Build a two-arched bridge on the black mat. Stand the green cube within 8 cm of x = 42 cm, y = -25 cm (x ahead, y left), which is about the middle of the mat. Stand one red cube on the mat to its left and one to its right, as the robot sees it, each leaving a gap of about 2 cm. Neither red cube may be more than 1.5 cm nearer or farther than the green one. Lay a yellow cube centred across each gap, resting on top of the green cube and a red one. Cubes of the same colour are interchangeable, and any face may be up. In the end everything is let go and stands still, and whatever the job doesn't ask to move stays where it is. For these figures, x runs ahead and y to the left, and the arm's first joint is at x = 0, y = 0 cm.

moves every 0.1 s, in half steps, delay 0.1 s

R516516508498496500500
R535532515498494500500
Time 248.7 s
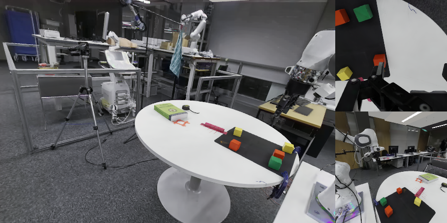C523 R629561413496599514420505440087e718482321

R566564531494486499500
R594590546495482497500
R610612554495478497500
R616626556495476497500
R611636550489474495500
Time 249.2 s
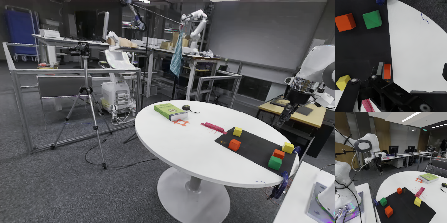C523 R644577420497600509426504433087e717480324

R606642547483472494500
R590638543481474493500
R579634540482476491500
R561622536485480492500
R548610531489482493500
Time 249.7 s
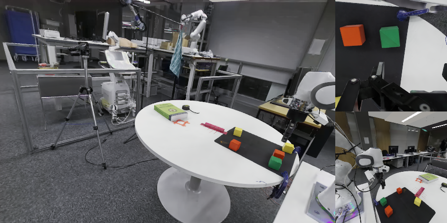C523 R659598425498600500435499424087e708472335

R537592526493484494500
R529578524495486495500
R523562522499488496500
R517550521500490498500
R510540519500492498500
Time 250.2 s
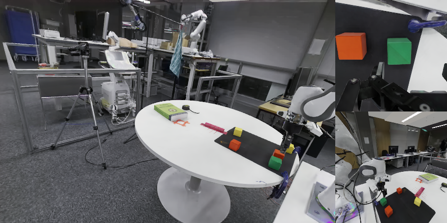C523 R665614427500600495441496419087e697466355

R506534516500492498500
R502526515502494500500
R500522515
R501518513
R499514512
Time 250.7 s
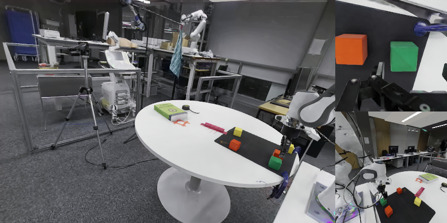C523 R666620428501600495443497418087e692465364

R499508512
R497504512
R497500512
R497498512
R498498510
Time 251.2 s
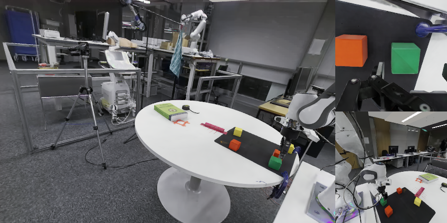C523 R666622428501600495444497417086e690465367

R498498508
R499500506
hold
hold
hold
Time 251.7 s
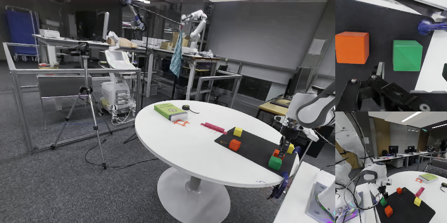C523 R666622429500600496444497417086e690465368

hold
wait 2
R502526499
R507552498502502499500
R509570496504502499500
R512580493
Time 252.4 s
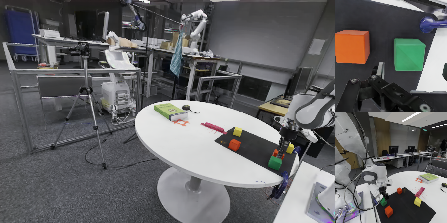C523 R665625430498600498443497418086e685466373

R513570491503498497500
R510558494503496495500e411532577
R504544499503496497500e434528564
R502534500
R503522505500498500483
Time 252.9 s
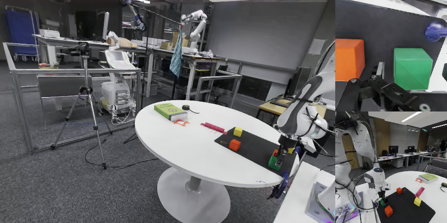C523 R667635428500600500443500418086e672470384

R502512507500498500483
R500504506500500500460
R499500504500500500460
R497500503502500500460
R498500501502500500460
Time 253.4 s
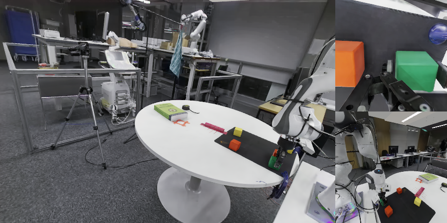C523 R667637429500600500444500417059e670472388

R498484501500500500460
R500468500496500499460
R499460498494502500460
R490452483491504502460e584466428
R484458471493504504490e580470436
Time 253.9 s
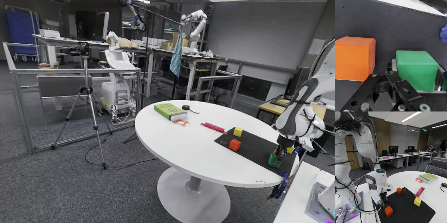C523 R669635433503600500446502416051e672471386

R484468467494506507490e569476447
R487478468494506507490
R488486472495504505490
R488490474495504503490
R489492477495504503490
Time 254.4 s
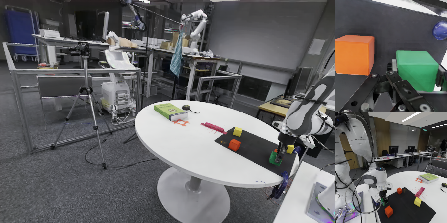C523 R668631431502600499445500417051e678468381

R490492481
R493492488
R495494495
hold
hold
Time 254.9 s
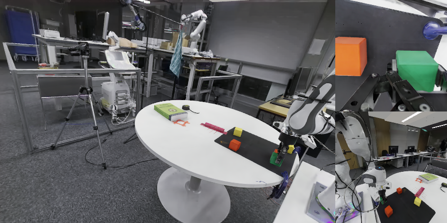C523 R667630429500600497443498418051e680467379

hold
R503504503
R503504503
R503504503
R503504503
R503504503
R503504503
R503502503
R501502502
R501502504
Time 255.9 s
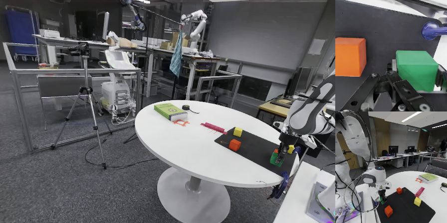C523 R667630428500600497443498418051e681467379

R501500504
R500500506
R499500506
R499500504
hold
R499474506502520500490
R499448512502540499490
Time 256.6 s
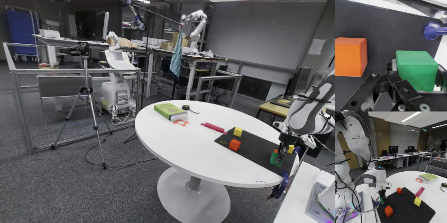C523 R667630429501600497443498418051e681467378

R497426538504570501490
R495408563507592504490
R492416589507602504490
R489432602504606501490
R491460609500606500490
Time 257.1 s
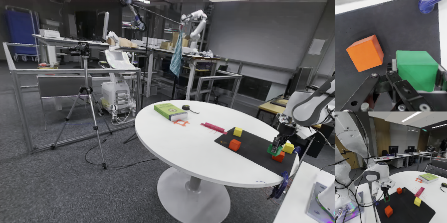C523 R666620440499600501412500453051e688466373

R490482615497608497490
R491506617495608497490
R493522620493610496490
R493544612491606496490
R493560603491602496490
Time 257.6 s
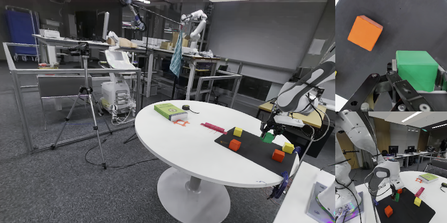C523 R664615461497600503402497519051e681468380

R495572579491588494490
R494578558493578494490
R495574536493564496490
R494566523497554497490
R496552516499536498490
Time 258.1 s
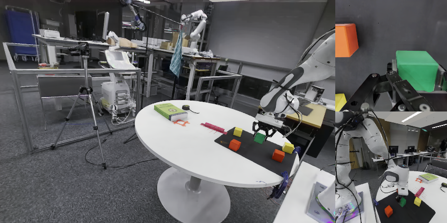C523 R663626474500600500424499565051e668475396

R498544510500522498490
R499534506500512500490
R499528504500508500490
R501522502500506500490
R501518502
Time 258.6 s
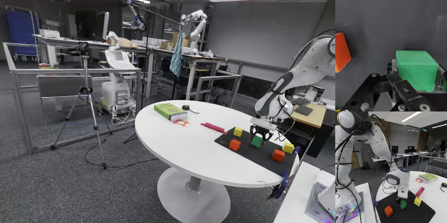C523 R663633475501600500431501573051e664480402

R501514502
R501510502
R501506502
R502504500
hold
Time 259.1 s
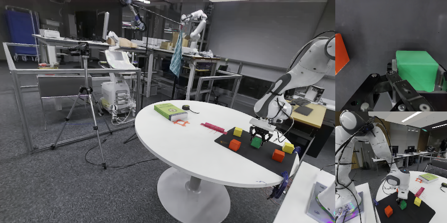C523 R663635475501600500432501573050e663481403

hold
hold
hold
hold
hold
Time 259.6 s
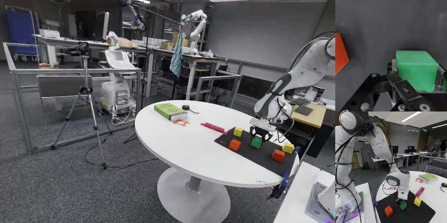C523 R663635476501600500432500574050e664481403

hold
hold
R500504498
R500508498
R500508498500500500536
R500506500500500500536
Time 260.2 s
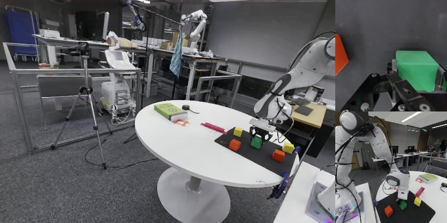C523 R663636475501600500433500574050e663481404

R500504500500500500536
R500500500500500500529
R500472500500500500519
R500444500500500500510
R460412488500496500500
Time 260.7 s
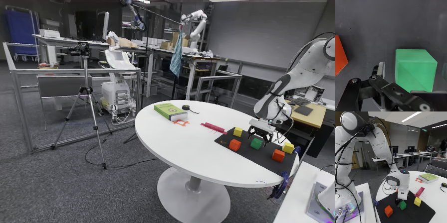C523 R663635476501600501433500574086e663481403

R420388472498494501500
R371408447496492501500
R344436430496492501500
R357470427494492499500
R381490433495494497500
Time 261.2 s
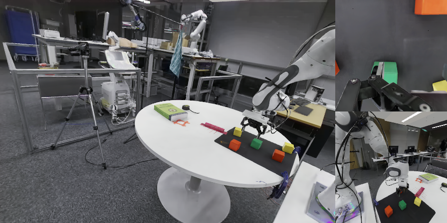C523 R643622474499600503431497572086e663475393

R414500448495494497500
R437500464495496497500
R456502477495496495500
R465502483495496495500
R474506487495496495500
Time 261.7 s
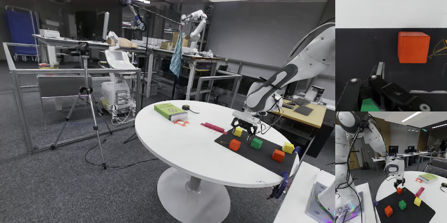C523 R625622465498600502429497571086e659475389

R480508489495498495500
R487512493495498495500
R493512494495498495500
R497510495495498495500
R499506496
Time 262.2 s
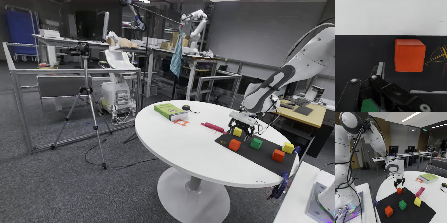C523 R622623465499600502429498570086e657476389

R499502498
hold
R499500496
R499500496
hold
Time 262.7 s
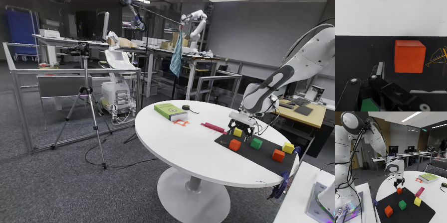C523 R622624464500600501429499570086e657477390

hold
R506500501
R506500501
R504500501
hold
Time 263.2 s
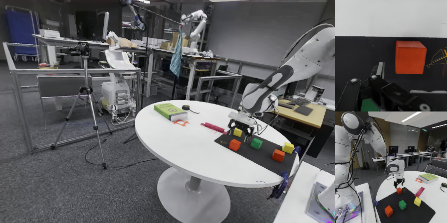C523 R622624464501600500429501570086e656477390

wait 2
R496522499502502500500
R492544500502504500500
R489560501
R484568504
R484560506503504505500
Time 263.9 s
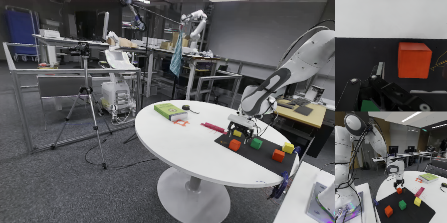C523 R622629463503600499429502571086e653479392

R487550511503502505500
R491536512502502507500
R492524515502500507500
R493514513502498507484
R493508511504498507484
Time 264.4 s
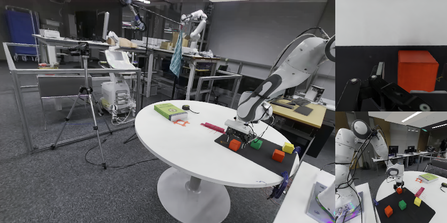C523 R621636463504600499431503572084e648483395

R494506509504498507460
R494506507502498507460
R494506507502498507460
R494506507502498507460
R497488505503498505460
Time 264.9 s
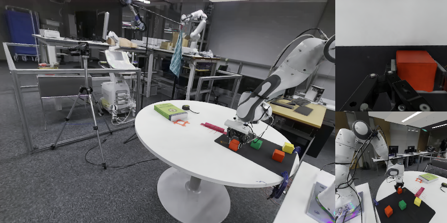C523 R621636464502600499431502572052e648484395

R499474504503498503460
R498464500501498502460
R499454498501498502460
R501458496
R506466493
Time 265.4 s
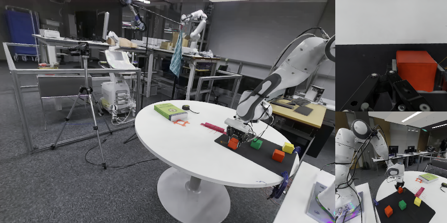C523 R619634466500600501431499572051e649483395

R510476486
R511482482
R511484482
R511482482
R510484484
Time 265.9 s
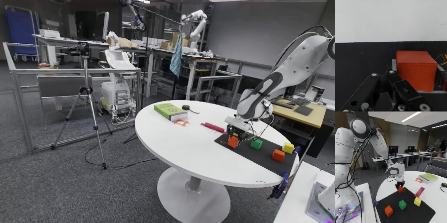C523 R619632466499600502430498572051e650482394

R507486487
R504490493
R501496496
hold
R500504502
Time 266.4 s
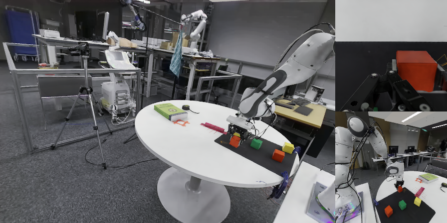C523 R621630464500600500429500571051e652480392

R500504502
R499504504
R499504504
R499504504
R499504504
R499504504
R499504504
R516490502
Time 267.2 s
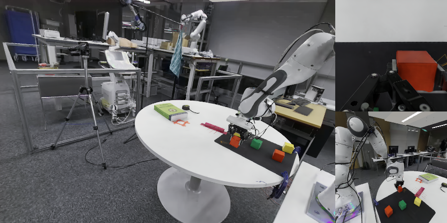C523 R621630464500600500430500571051e652480392

R534474502500502500490
R574472500500504500490
R605470491
R615476486498504501490
R612482483
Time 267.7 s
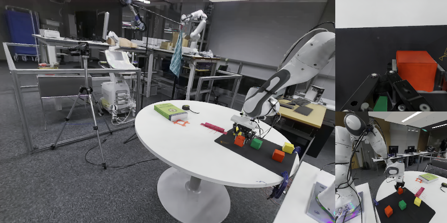C523 R633628465503600500433502574051e656478392

R590488485
R573496487503498505490
R553504493503496505490
R540510496505496505490
R523516498505496505490
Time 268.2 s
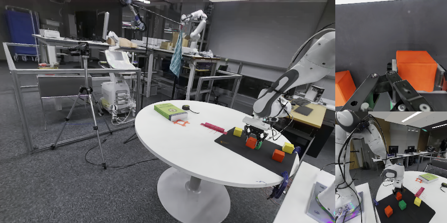C523 R648629463503600498434504575051e661476393

R510520500504496507490
R501522502505496505490
R499522504505496505490
R499520506505496503490
R498518508505498503490
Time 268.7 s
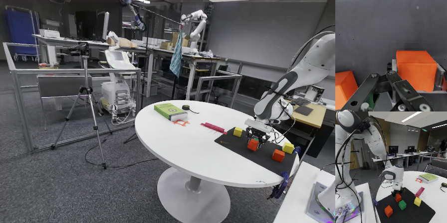C523 R650632462502600498434503575051e661477394

R500514508505498505490
R500508510505498505490
R500504510503496505490
R500502510505496503490
R498502510505496503490
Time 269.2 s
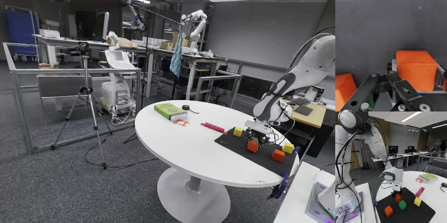C523 R650634462502600498434503575051e660478395

R498502510505498503490
R498502508
R501502504
hold
hold
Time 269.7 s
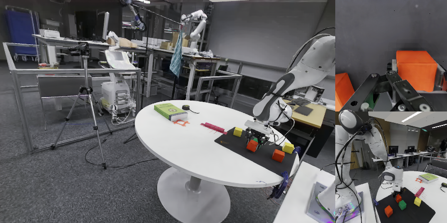C523 R649634463501600501433500574051e660478396

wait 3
R500504498
R500508498
R500508498498500500536
R502506499498498500536
R502504500500498500536
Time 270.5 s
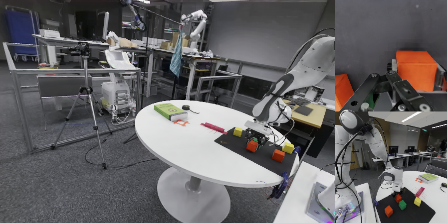C523 R649635463501600500433500574058e660478396

R500500502500500500529
R500474502500500500519
R500448500500498500510
R528408486500492500500
R554378466498486501500
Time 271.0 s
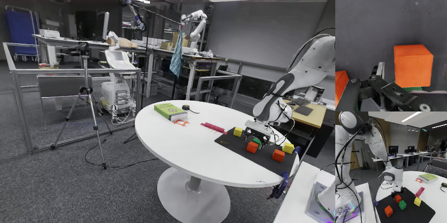C523 R651631465501600503431499572086e664476393

R591396434495484503500
R616426407493484504500
R614462401493486504500
R602484406493484504500
R576496426495486503500
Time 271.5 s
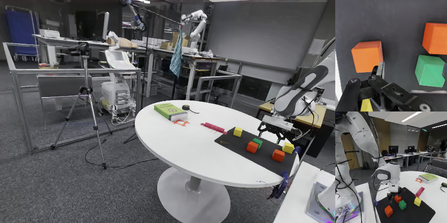C523 R669620458502600502425500566086e678468383

R559500445499488504500
R543504461501490502500
R534506471501490502500
R524508479500492502500
R518510486500494502500
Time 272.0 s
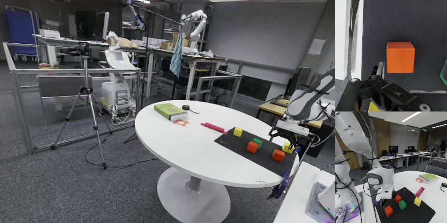C523 R679622449501600500421501561086e686467379

R510510492
R507512496
R507510498
R504508499
R502506499
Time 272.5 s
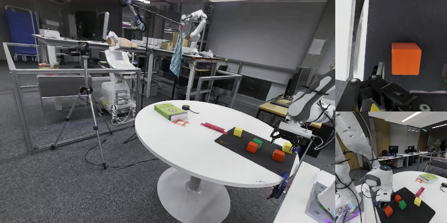C523 R681623448500600500420500560086e686467379

hold
hold
hold
hold
hold
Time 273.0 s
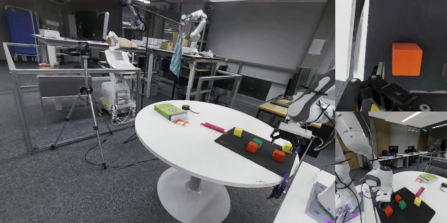C523 R681624448500600500419500559086e685467380

hold
hold
R502522500
R502546500500502498500
R504560501
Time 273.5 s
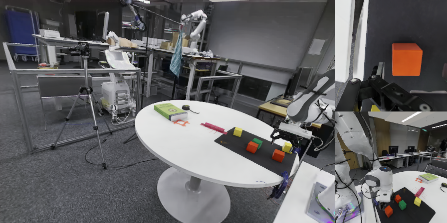C523 R681624448498600500420498560086e683468381

R506570500500498494500
R507562504498496493500
R508550508
R505536514
R500524515
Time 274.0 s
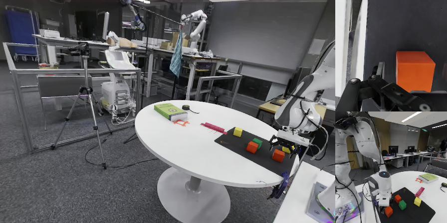C523 R682635446501600500420501560086e672473392

R497514514500500502484
R495508511500500502484
R493504511501500502460
R493502511501500502460
R492502508500500502460
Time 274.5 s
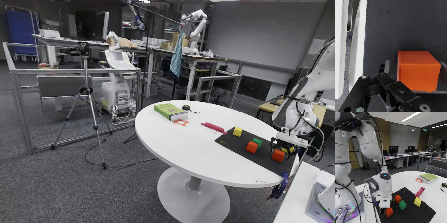C523 R682637447502600501420501560063e671474395

R494502509500500502460
R494488507500500502460
R495472503500500502460
R496462501498500501460
R491454496497502503460
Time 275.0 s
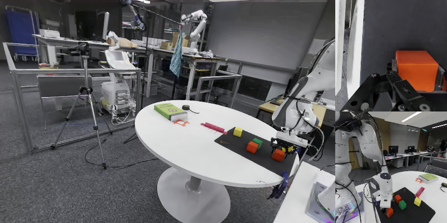C523 R684635449503600502419501559051e671474394

R484462488497504505490
R480472481499504506490
R481484477497504505490
R484490475497502505490
R487492478497502505490
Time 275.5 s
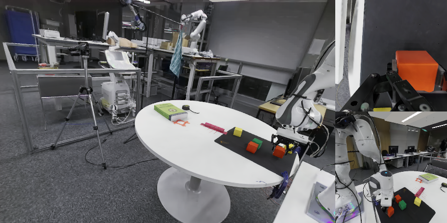C523 R683632450502600502419501559051e673472390

R486490480497502505490
R487490484
R490490489
R493494494
hold
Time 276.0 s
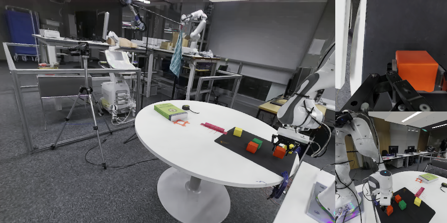C523 R682631448500600501420500560051e675471388

hold
R503502503
R503504503
R503504503
R503504503
R503504503
R503504503
R503504503
R503504503
R503502503
R501502504
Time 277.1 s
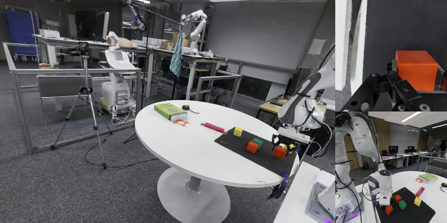C523 R682630447500600500420500560051e676470388

R500500506
R500500506
R499500504
hold
hold
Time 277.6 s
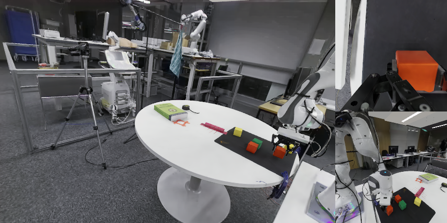C523 R682631448500600501420500560051e676470387

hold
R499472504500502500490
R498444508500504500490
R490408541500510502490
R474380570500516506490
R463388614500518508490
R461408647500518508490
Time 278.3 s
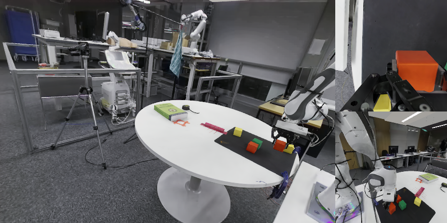C523 R682620456503600501422502563051e681468383

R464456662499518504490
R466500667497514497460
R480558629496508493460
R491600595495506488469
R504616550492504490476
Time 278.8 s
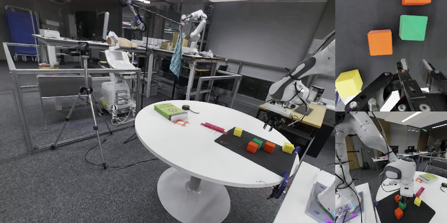C523 R675611482497600503431495572019e673471389

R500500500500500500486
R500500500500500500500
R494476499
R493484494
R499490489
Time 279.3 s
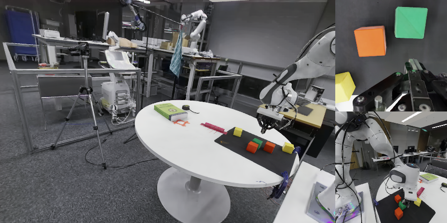C523 R674619486500600501431499573000e664478398

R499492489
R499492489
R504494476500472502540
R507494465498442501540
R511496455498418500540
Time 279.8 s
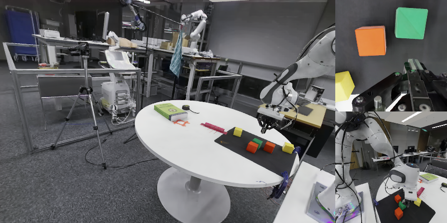C523 R674619485499600501427499569007e665477397

R516494452500406500540
R516494454502400500540
R517494457504398501540
R517496459506396501540
R516496461508396502537
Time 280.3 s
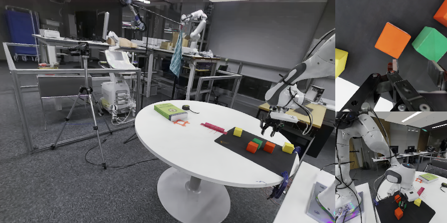C523 R676619477499600498402500518054e670474394

R516500461508396502528
R516502463508398502519
R512508468506406501509
R511510474506414500500
R510512484506426500500
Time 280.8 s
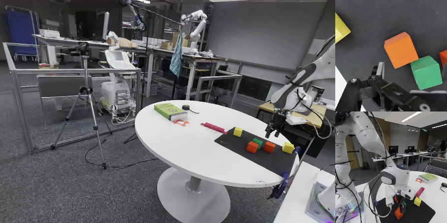C523 R679620470498600498410497457087e676471390

R509514490506438500500
R507514498506450500500
R506512501506458500500
R505510505506472500500
R506508508506484500500
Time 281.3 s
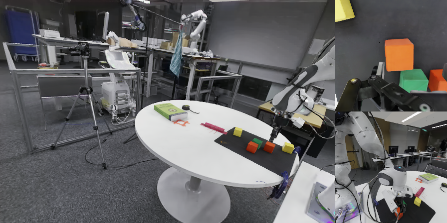C523 R679622467498600497429496429086e677471390

R506506508507492498500
R506506508507496498500
R504506507506496500500
R504506507504496499500
R502506507
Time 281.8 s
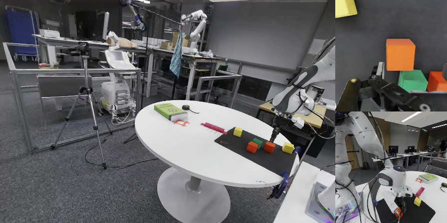C523 R679622467498600499433498426086e677471390

R503504505
R503504505
R501504502
hold
hold
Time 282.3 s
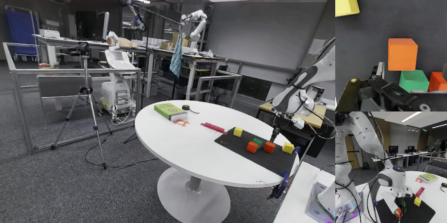C523 R680623467498600500433499425086e677471391

hold
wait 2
R511508505
R523516508
R523538508
R517556506
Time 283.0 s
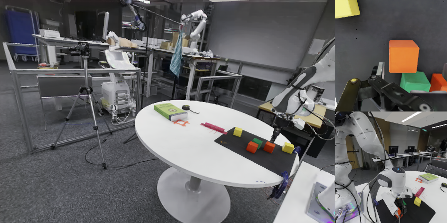C523 R681624467498600500433498426086e676472392

R509560506
R502558507
R500546508
R500536510
R501524511
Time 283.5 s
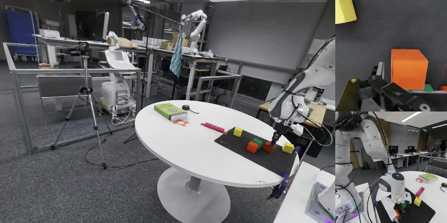C523 R683633467498600500433498426086e673477400

R501518511
R502510509502500499483
R500504508502500499484
R499502506500500500460
R497500505500500500460
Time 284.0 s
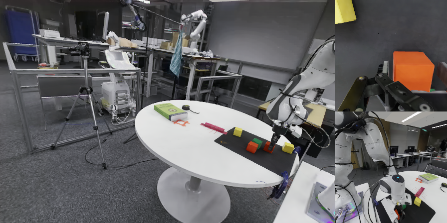C523 R683636468499600500433499426070e672479403

R499500506500500500460
R499500506500500500460
R499486504500500500460
R500470502500500500460
R500460500500500500460
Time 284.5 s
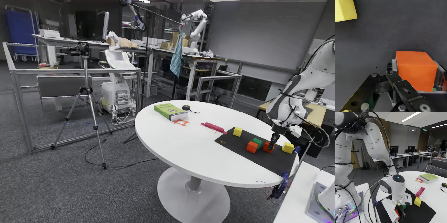C523 R683636469499600501433500426051e672478403

R499452498498500500460
R494458492
R491468485
R492478484
R495484480
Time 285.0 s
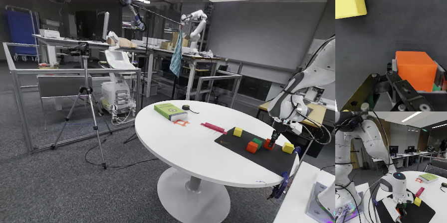C523 R684632471500600502434501425051e672477400

R495486480
R495486480
R494486482
R495488486
R498492491
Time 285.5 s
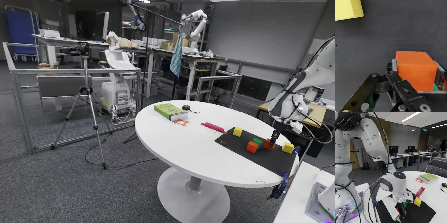C523 R683630469499600500433500425051e673476399

R500496498
hold
R501502502
R501504502
R501504502
R501504502
R501504502
R501504502
R501504502
R501504502
R501476502500516500490
R501448504500534500490
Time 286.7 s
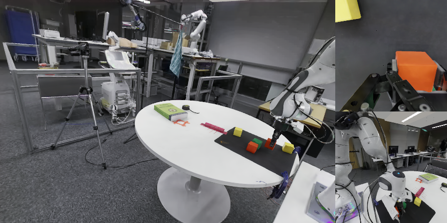C523 R683629468499600500432499427051e674474395

R499406506500556500490
R490404506501552502490
R484382506502562507490
R485404500502550507490
R483386512502566507490
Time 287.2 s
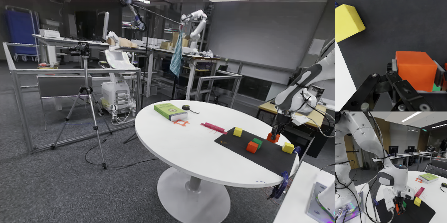C523 R684615470502600500412501453051e680470387

R477368527500582506490
R458394570501598504490
R444428610501604504490
R450516599500606502490
R458596576496606499490
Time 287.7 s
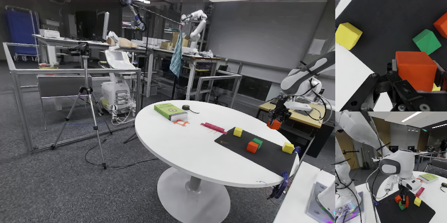C523 R679598478498600502400498504051e685468380

R476642548495596497490
R489656536496588493490
R496634532500574494490
R499608531501562494490
R497582530503550497490
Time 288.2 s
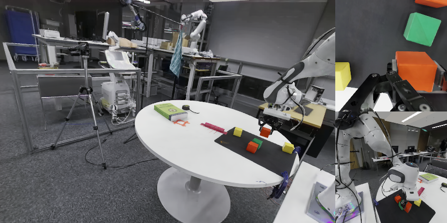C523 R675621483499600498420500560051e668476397

R497564528504542499490
R498550526504528501490e483532541
R499542522504518501490
R499534520506512501490
R497530520505508503490
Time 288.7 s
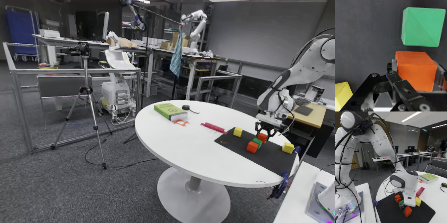C523 R675630484501600498431502572051e662482404

R496526517505506503490
R494522517
R496518516
R496512516
R496510516
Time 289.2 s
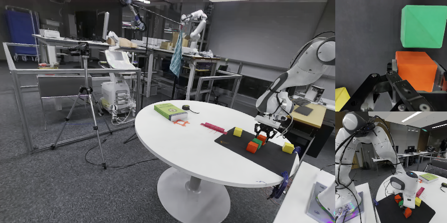C523 R675633484500600498433501574051e662484407

R496508516
R496508516
R499506512
R500506508
R501504504
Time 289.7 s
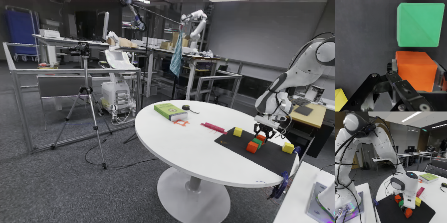C523 R675634486499600500434500575051e662485408

hold
hold
hold
hold
hold
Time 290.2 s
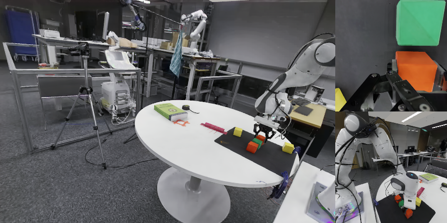C523 R675634487499600500433499575051e662485408

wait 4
R499502498
R499506498
R500506498500500500536
R500506498500500500536
R502504499500500498536
R502504499500500498529
R503480497498494500519
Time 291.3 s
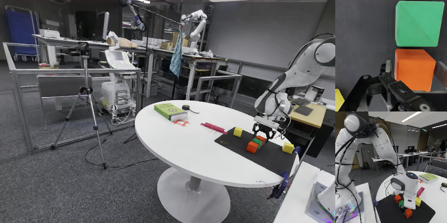C523 R675634487499600501433499575071e662485408

R503456497498490500510
R512432493498462500500
R520412486498434500500
R540416471496414501500
R559428455496406501500
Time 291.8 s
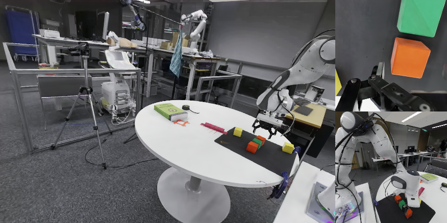C523 R676628489500600503419499559086e665482405

R576452443496402501500
R586470437494400500500
R586484437494398500500
R581490442496398501500
R577492447498396501500
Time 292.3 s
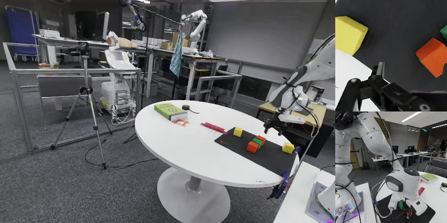C523 R692621484500600502400500501086e675476400

R577492449498396500500
R576490453500400500500
R573490456500404498500
R563492462502416499500
R552494466502426499500
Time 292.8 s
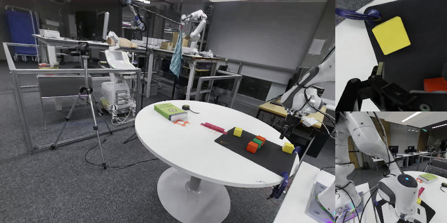C523 R707621477499600500419499442086e683475399

R538498470500440500500
R529500474500450500500
R521502481500462498500
R515504483500472498500
R508508485500482498500
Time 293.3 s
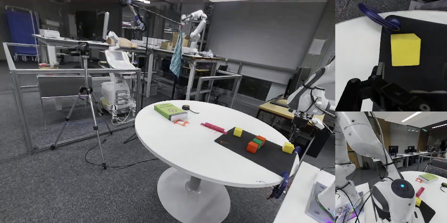C523 R715622474498600500444499417086e687474398

R503510486500490498500
R500508490500494498500
R500506490
R502504492
R502504492
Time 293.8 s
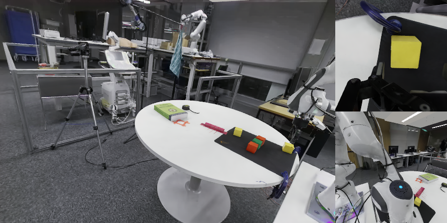C523 R715623474498600500448499415086e687474398

R504504493
R502504492
R501502494
hold
hold
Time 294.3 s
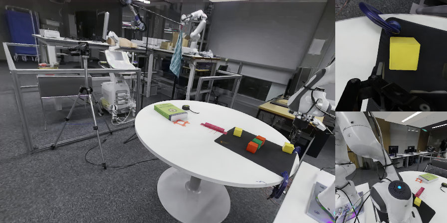C523 R715624473498600500448500415086e687474398

hold
hold
R514506503500502500500
R527514507498504500500
R525536506498506500500
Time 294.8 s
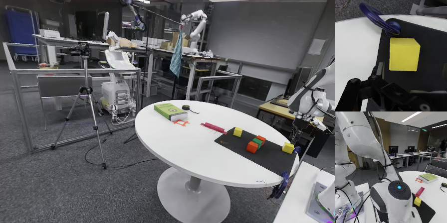C523 R716624472499600500448500415086e688475399

R518556509
R507562512
R500562515
R500550516
R500540516
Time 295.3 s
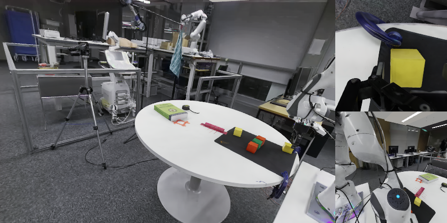C523 R718632471500600499447499415086e688478405

R502528517
R502520517
R500514516501502502484
R500510515501502502484
R499508514501502502460
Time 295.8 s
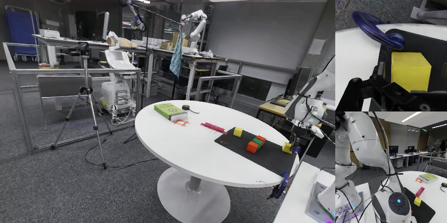C523 R719636472500600499447499415074e688481408

R499506512501502502460
R499506512501502502460
R499506512501502502460
R500490510501502502460
R500474506500502500460
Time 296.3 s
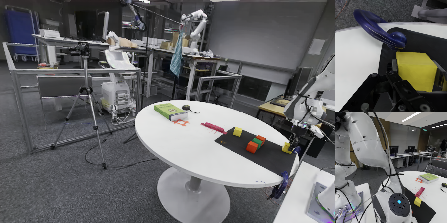C523 R719636473499600500446500416051e688481409

R499464504500502500460
R498456500500502502460
R495460495
R494466490
R493474488
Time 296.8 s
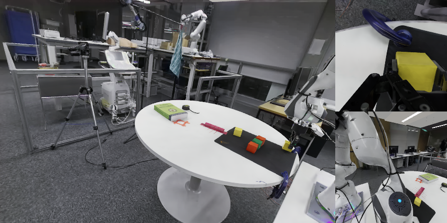C523 R720633475499600502446501416051e688480408

R491480485
R491484487
R492490490
R494494490
R498498493
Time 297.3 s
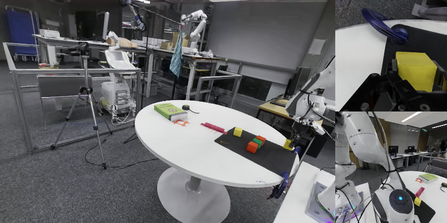C523 R719630474498600500446499416051e688478405

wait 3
R501502502
R501502502
R501502502
R501502502
R501502502
R501502502
R501502502
R495476503500520498490
R488452505500542498490
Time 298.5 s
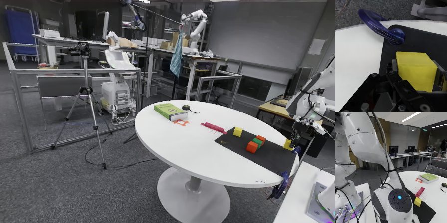C523 R719630473499600500444499417050e687477403

R461432509500570500490
R430420507500588502490
R403428507500598502490
R390440503500602502490
R384458502499604504490
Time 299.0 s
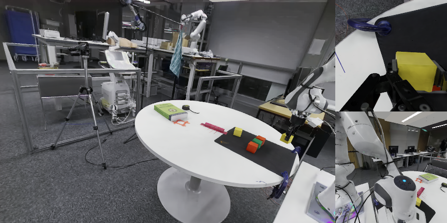C523 R708618477501600501409501458050e683473396

R384472502499606504490
R388482503500606502490
R391488506498606501490
R393492506498604501490
R397496509498602501490
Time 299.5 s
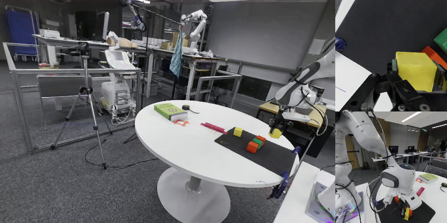C523 R685615478500600501403499524050e678472391

R410498513498590501490
R422504515498580500490
R442512516496566499490
R455520516496554499490
R471528516496536501490
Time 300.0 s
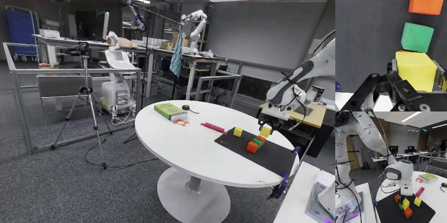C523 R671615478500600502424499565050e673472391

R484534515496524501490
R492532515498512500490
R495532513498508500490
R490528514
R490524514
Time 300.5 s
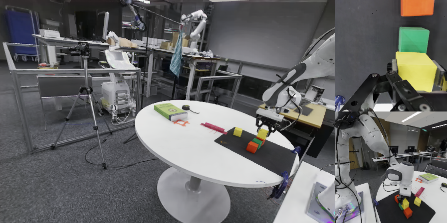C523 R669619478500600499432501574050e669474394

R492518516
R494514517
R494510517
R494510517
R494510517
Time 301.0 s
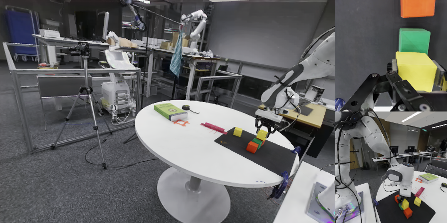C523 R669620479500600499433501574050e668475395

R495510513
R500508510
R503504505
hold
hold
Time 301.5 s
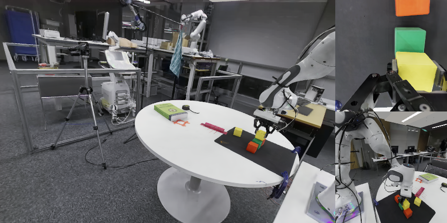C523 R668622480500600500434500575050e667476397

hold
R499496498
R497496497
R497496497
R497496497
R497496497
R499496498
R499496498
R499502498
R499506498
R499508496500500500536
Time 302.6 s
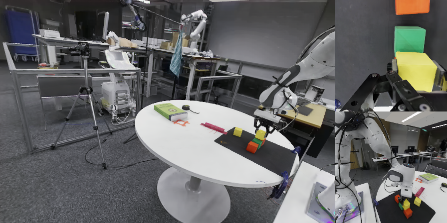C523 R668622481500600500433500575050e667476397

R501508496500500500536
R503506497500500500536
R505506497500500500529
R505480497500498500519
R505452497500496500510
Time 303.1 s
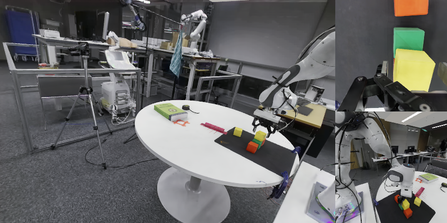C523 R667622481499600500433500575081e667476396

R495410513500488498500
R484374523499480498500
R448394561496476499500
R420428597496474499500
R411486618495472495500
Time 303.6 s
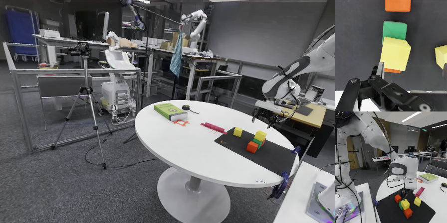C523 R661604489496600503425495566086e670474393

R408536628494472492500
R427578610492476490500
R448600594492478490500
R471602567492482492500
R484590548491486494500
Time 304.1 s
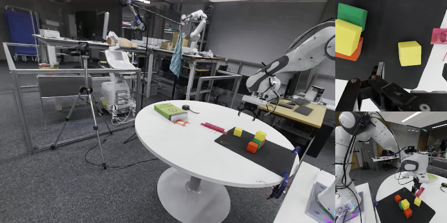C523 R647608506497600503416496554086e661481402

R492572531493490494500
R495558521495492497500
R497546514497494497500
R498538510496494499500
R500534508
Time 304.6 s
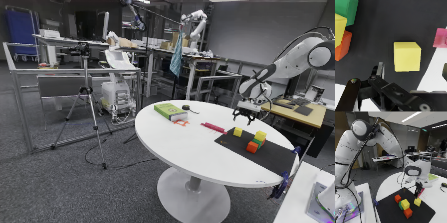C523 R646619510499600501413499549086e657489410

R500532508
R500526508
R500522508
R498520508
R499518506
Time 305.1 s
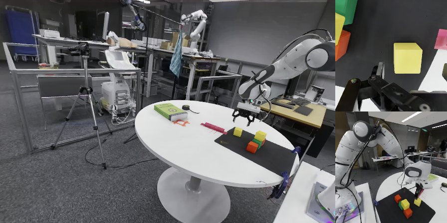C523 R646621510499600500412499548086e656491412

R499518506
R501518504
R501512504
R501506504
hold
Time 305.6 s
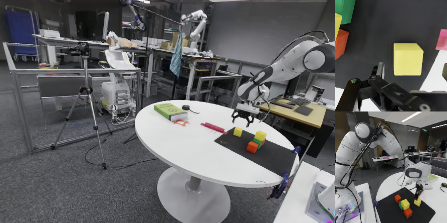C523 R646624511500600500412500548086e655492413

hold
R500496498
R501498496
R501498496
R499498496
R499498496
R499498496
R499498496
R499498496
R501520496
R501544496500498498500
R503560497
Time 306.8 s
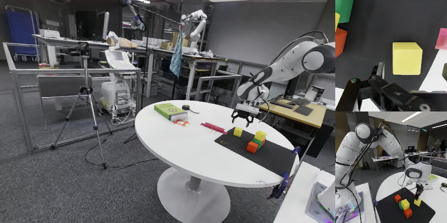C523 R645624511499600500412500548086e655493413

R504570499
R506564501
R505552503
R504536507
R504526509
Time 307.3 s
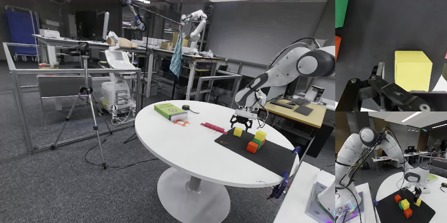C523 R646634509500600499412501547086e653497416

R501516511502500500484
R501510511502500500484
R501508511502498500460
R501508511502498500460
R500508510502498500460
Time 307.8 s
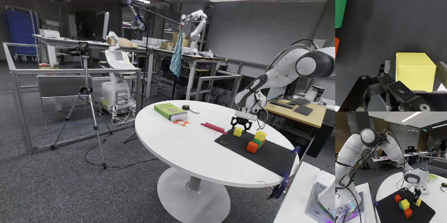C523 R646636509500600499412500547066e653498417

R500508510502500499460
R500492510502500499460
R500476508500500498460
R500466506500500498460
R503458503500500498460
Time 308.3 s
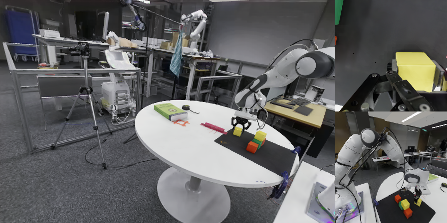C523 R645635511499600501412499547050e654498417

R505464495
R507470489
R508476485
R508480484
R508482484495500497490
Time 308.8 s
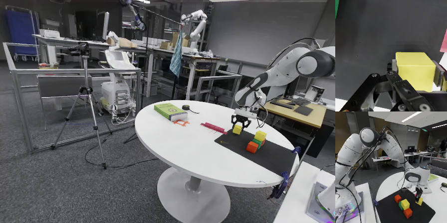C523 R645632513499600502412498547050e654497417

R506484483
R504488484
R503492488
R502498492
R501502496
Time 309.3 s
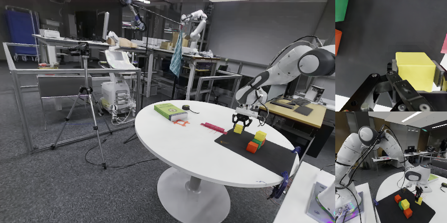C523 R646630511500600500411500546050e654496415

hold
hold
hold
hold
hold
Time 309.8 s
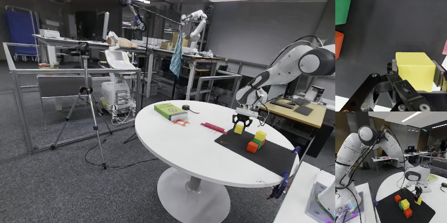C523 R646630510500600500412500547050e654495415

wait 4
R500474502500502500490
R500448500500506500490
R504398484500512500490
R507358465500518502490
R514346421500522502490
R520348379499524504490
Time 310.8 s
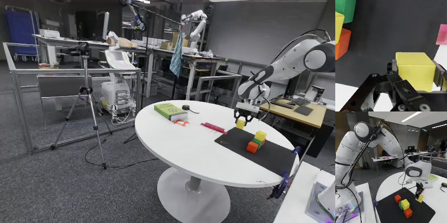C523 R647614510502600501416501554050e658488407

R527386336497524503490
R530422306497524505490
R530468297496524507490
R527498303500522508490
R517534350502518509490
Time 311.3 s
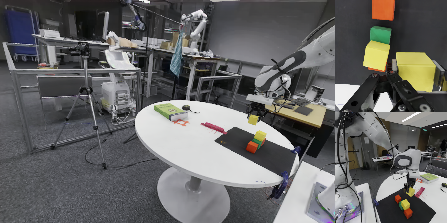C523 R653600485504600499424504565050e669472389

R506560392504516509490
R498568442506514510490
R498570477505512505490
R494562499505510503490
R493556511505508503490
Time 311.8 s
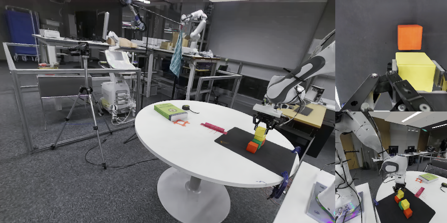C523 R656611466501600498432502573050e676469383

R494548517506504501490
R494542517
R496534516
R496528516
R498522518
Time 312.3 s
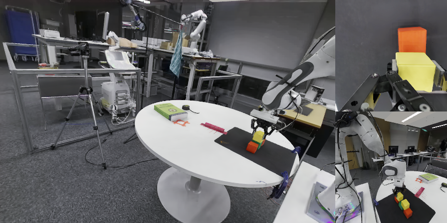C523 R655618466502600499434502575050e670471386

R500518518
R500512518
R499506520
R499504520503498505490
R499502520503498505490
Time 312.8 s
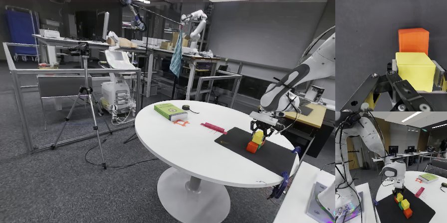C523 R655621466502600499434502575050e668472388

R499502520503498505490
R500502518
R501502513
R498502508
hold
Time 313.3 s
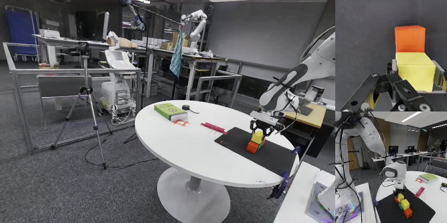C523 R655621468500600500433500575050e667472389

hold
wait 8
R500502498
R500506498
R500506498500500500536
R502506499500500498536
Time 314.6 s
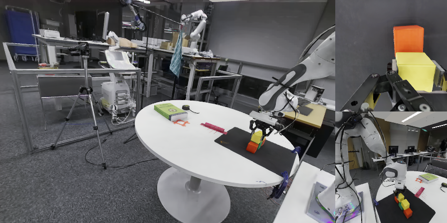C523 R655621469500600500433500575050e667473389

R502506499500498498536
R500506498500498498529
R501484496500498498520
R501460496500498498510
R501430496
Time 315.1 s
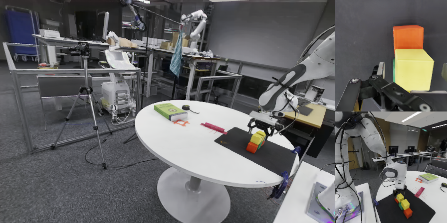C523 R655621469500600500433500574086e668472389

R500404494
R497404487
R498412483495504503500
R501432480496504501500
R501450480496504499500
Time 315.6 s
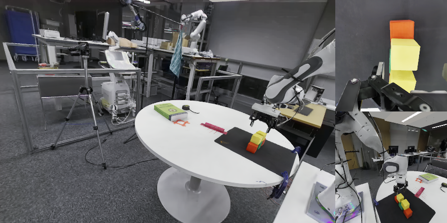C523 R655608471500600502432498573086e676469382

R503466480494504499500
R503476480495504497500
R505484481495504497500
R506488483495504497500
R506492485495504497500
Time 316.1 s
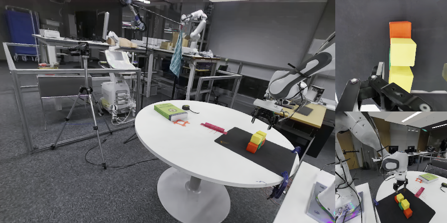C523 R654603470498600502432497573086e681467379

R506492485495502497500
R506492485497502497500
R506492485497502497500
R503492488
R500494490
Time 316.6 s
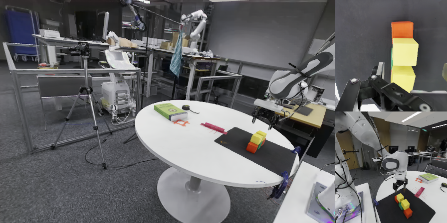C523 R655602469500600501433499574086e682467378

R500498494
R499502496
R501504496
R500504498
hold
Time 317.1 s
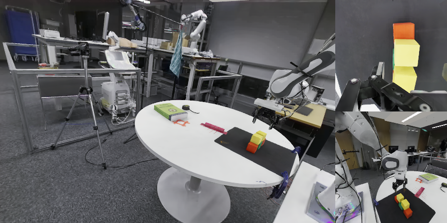C523 R655602468500600500433500574086e683467378

hold
hold
hold
hold
hold
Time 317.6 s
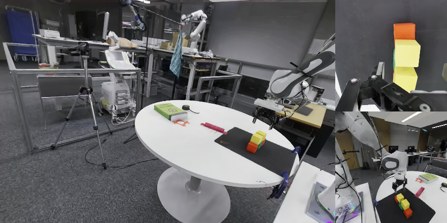C523 R655602468500600500433500574086e683467378

hold
hold
hold
hold
hold
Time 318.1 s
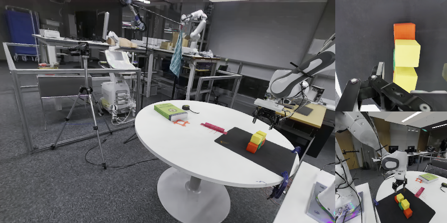C523 R655602468500600500433500574086e683467378

hold
hold
hold
hold
hold
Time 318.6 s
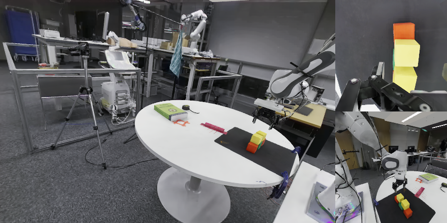C523 R655602468500600500433500574086e683467378

done
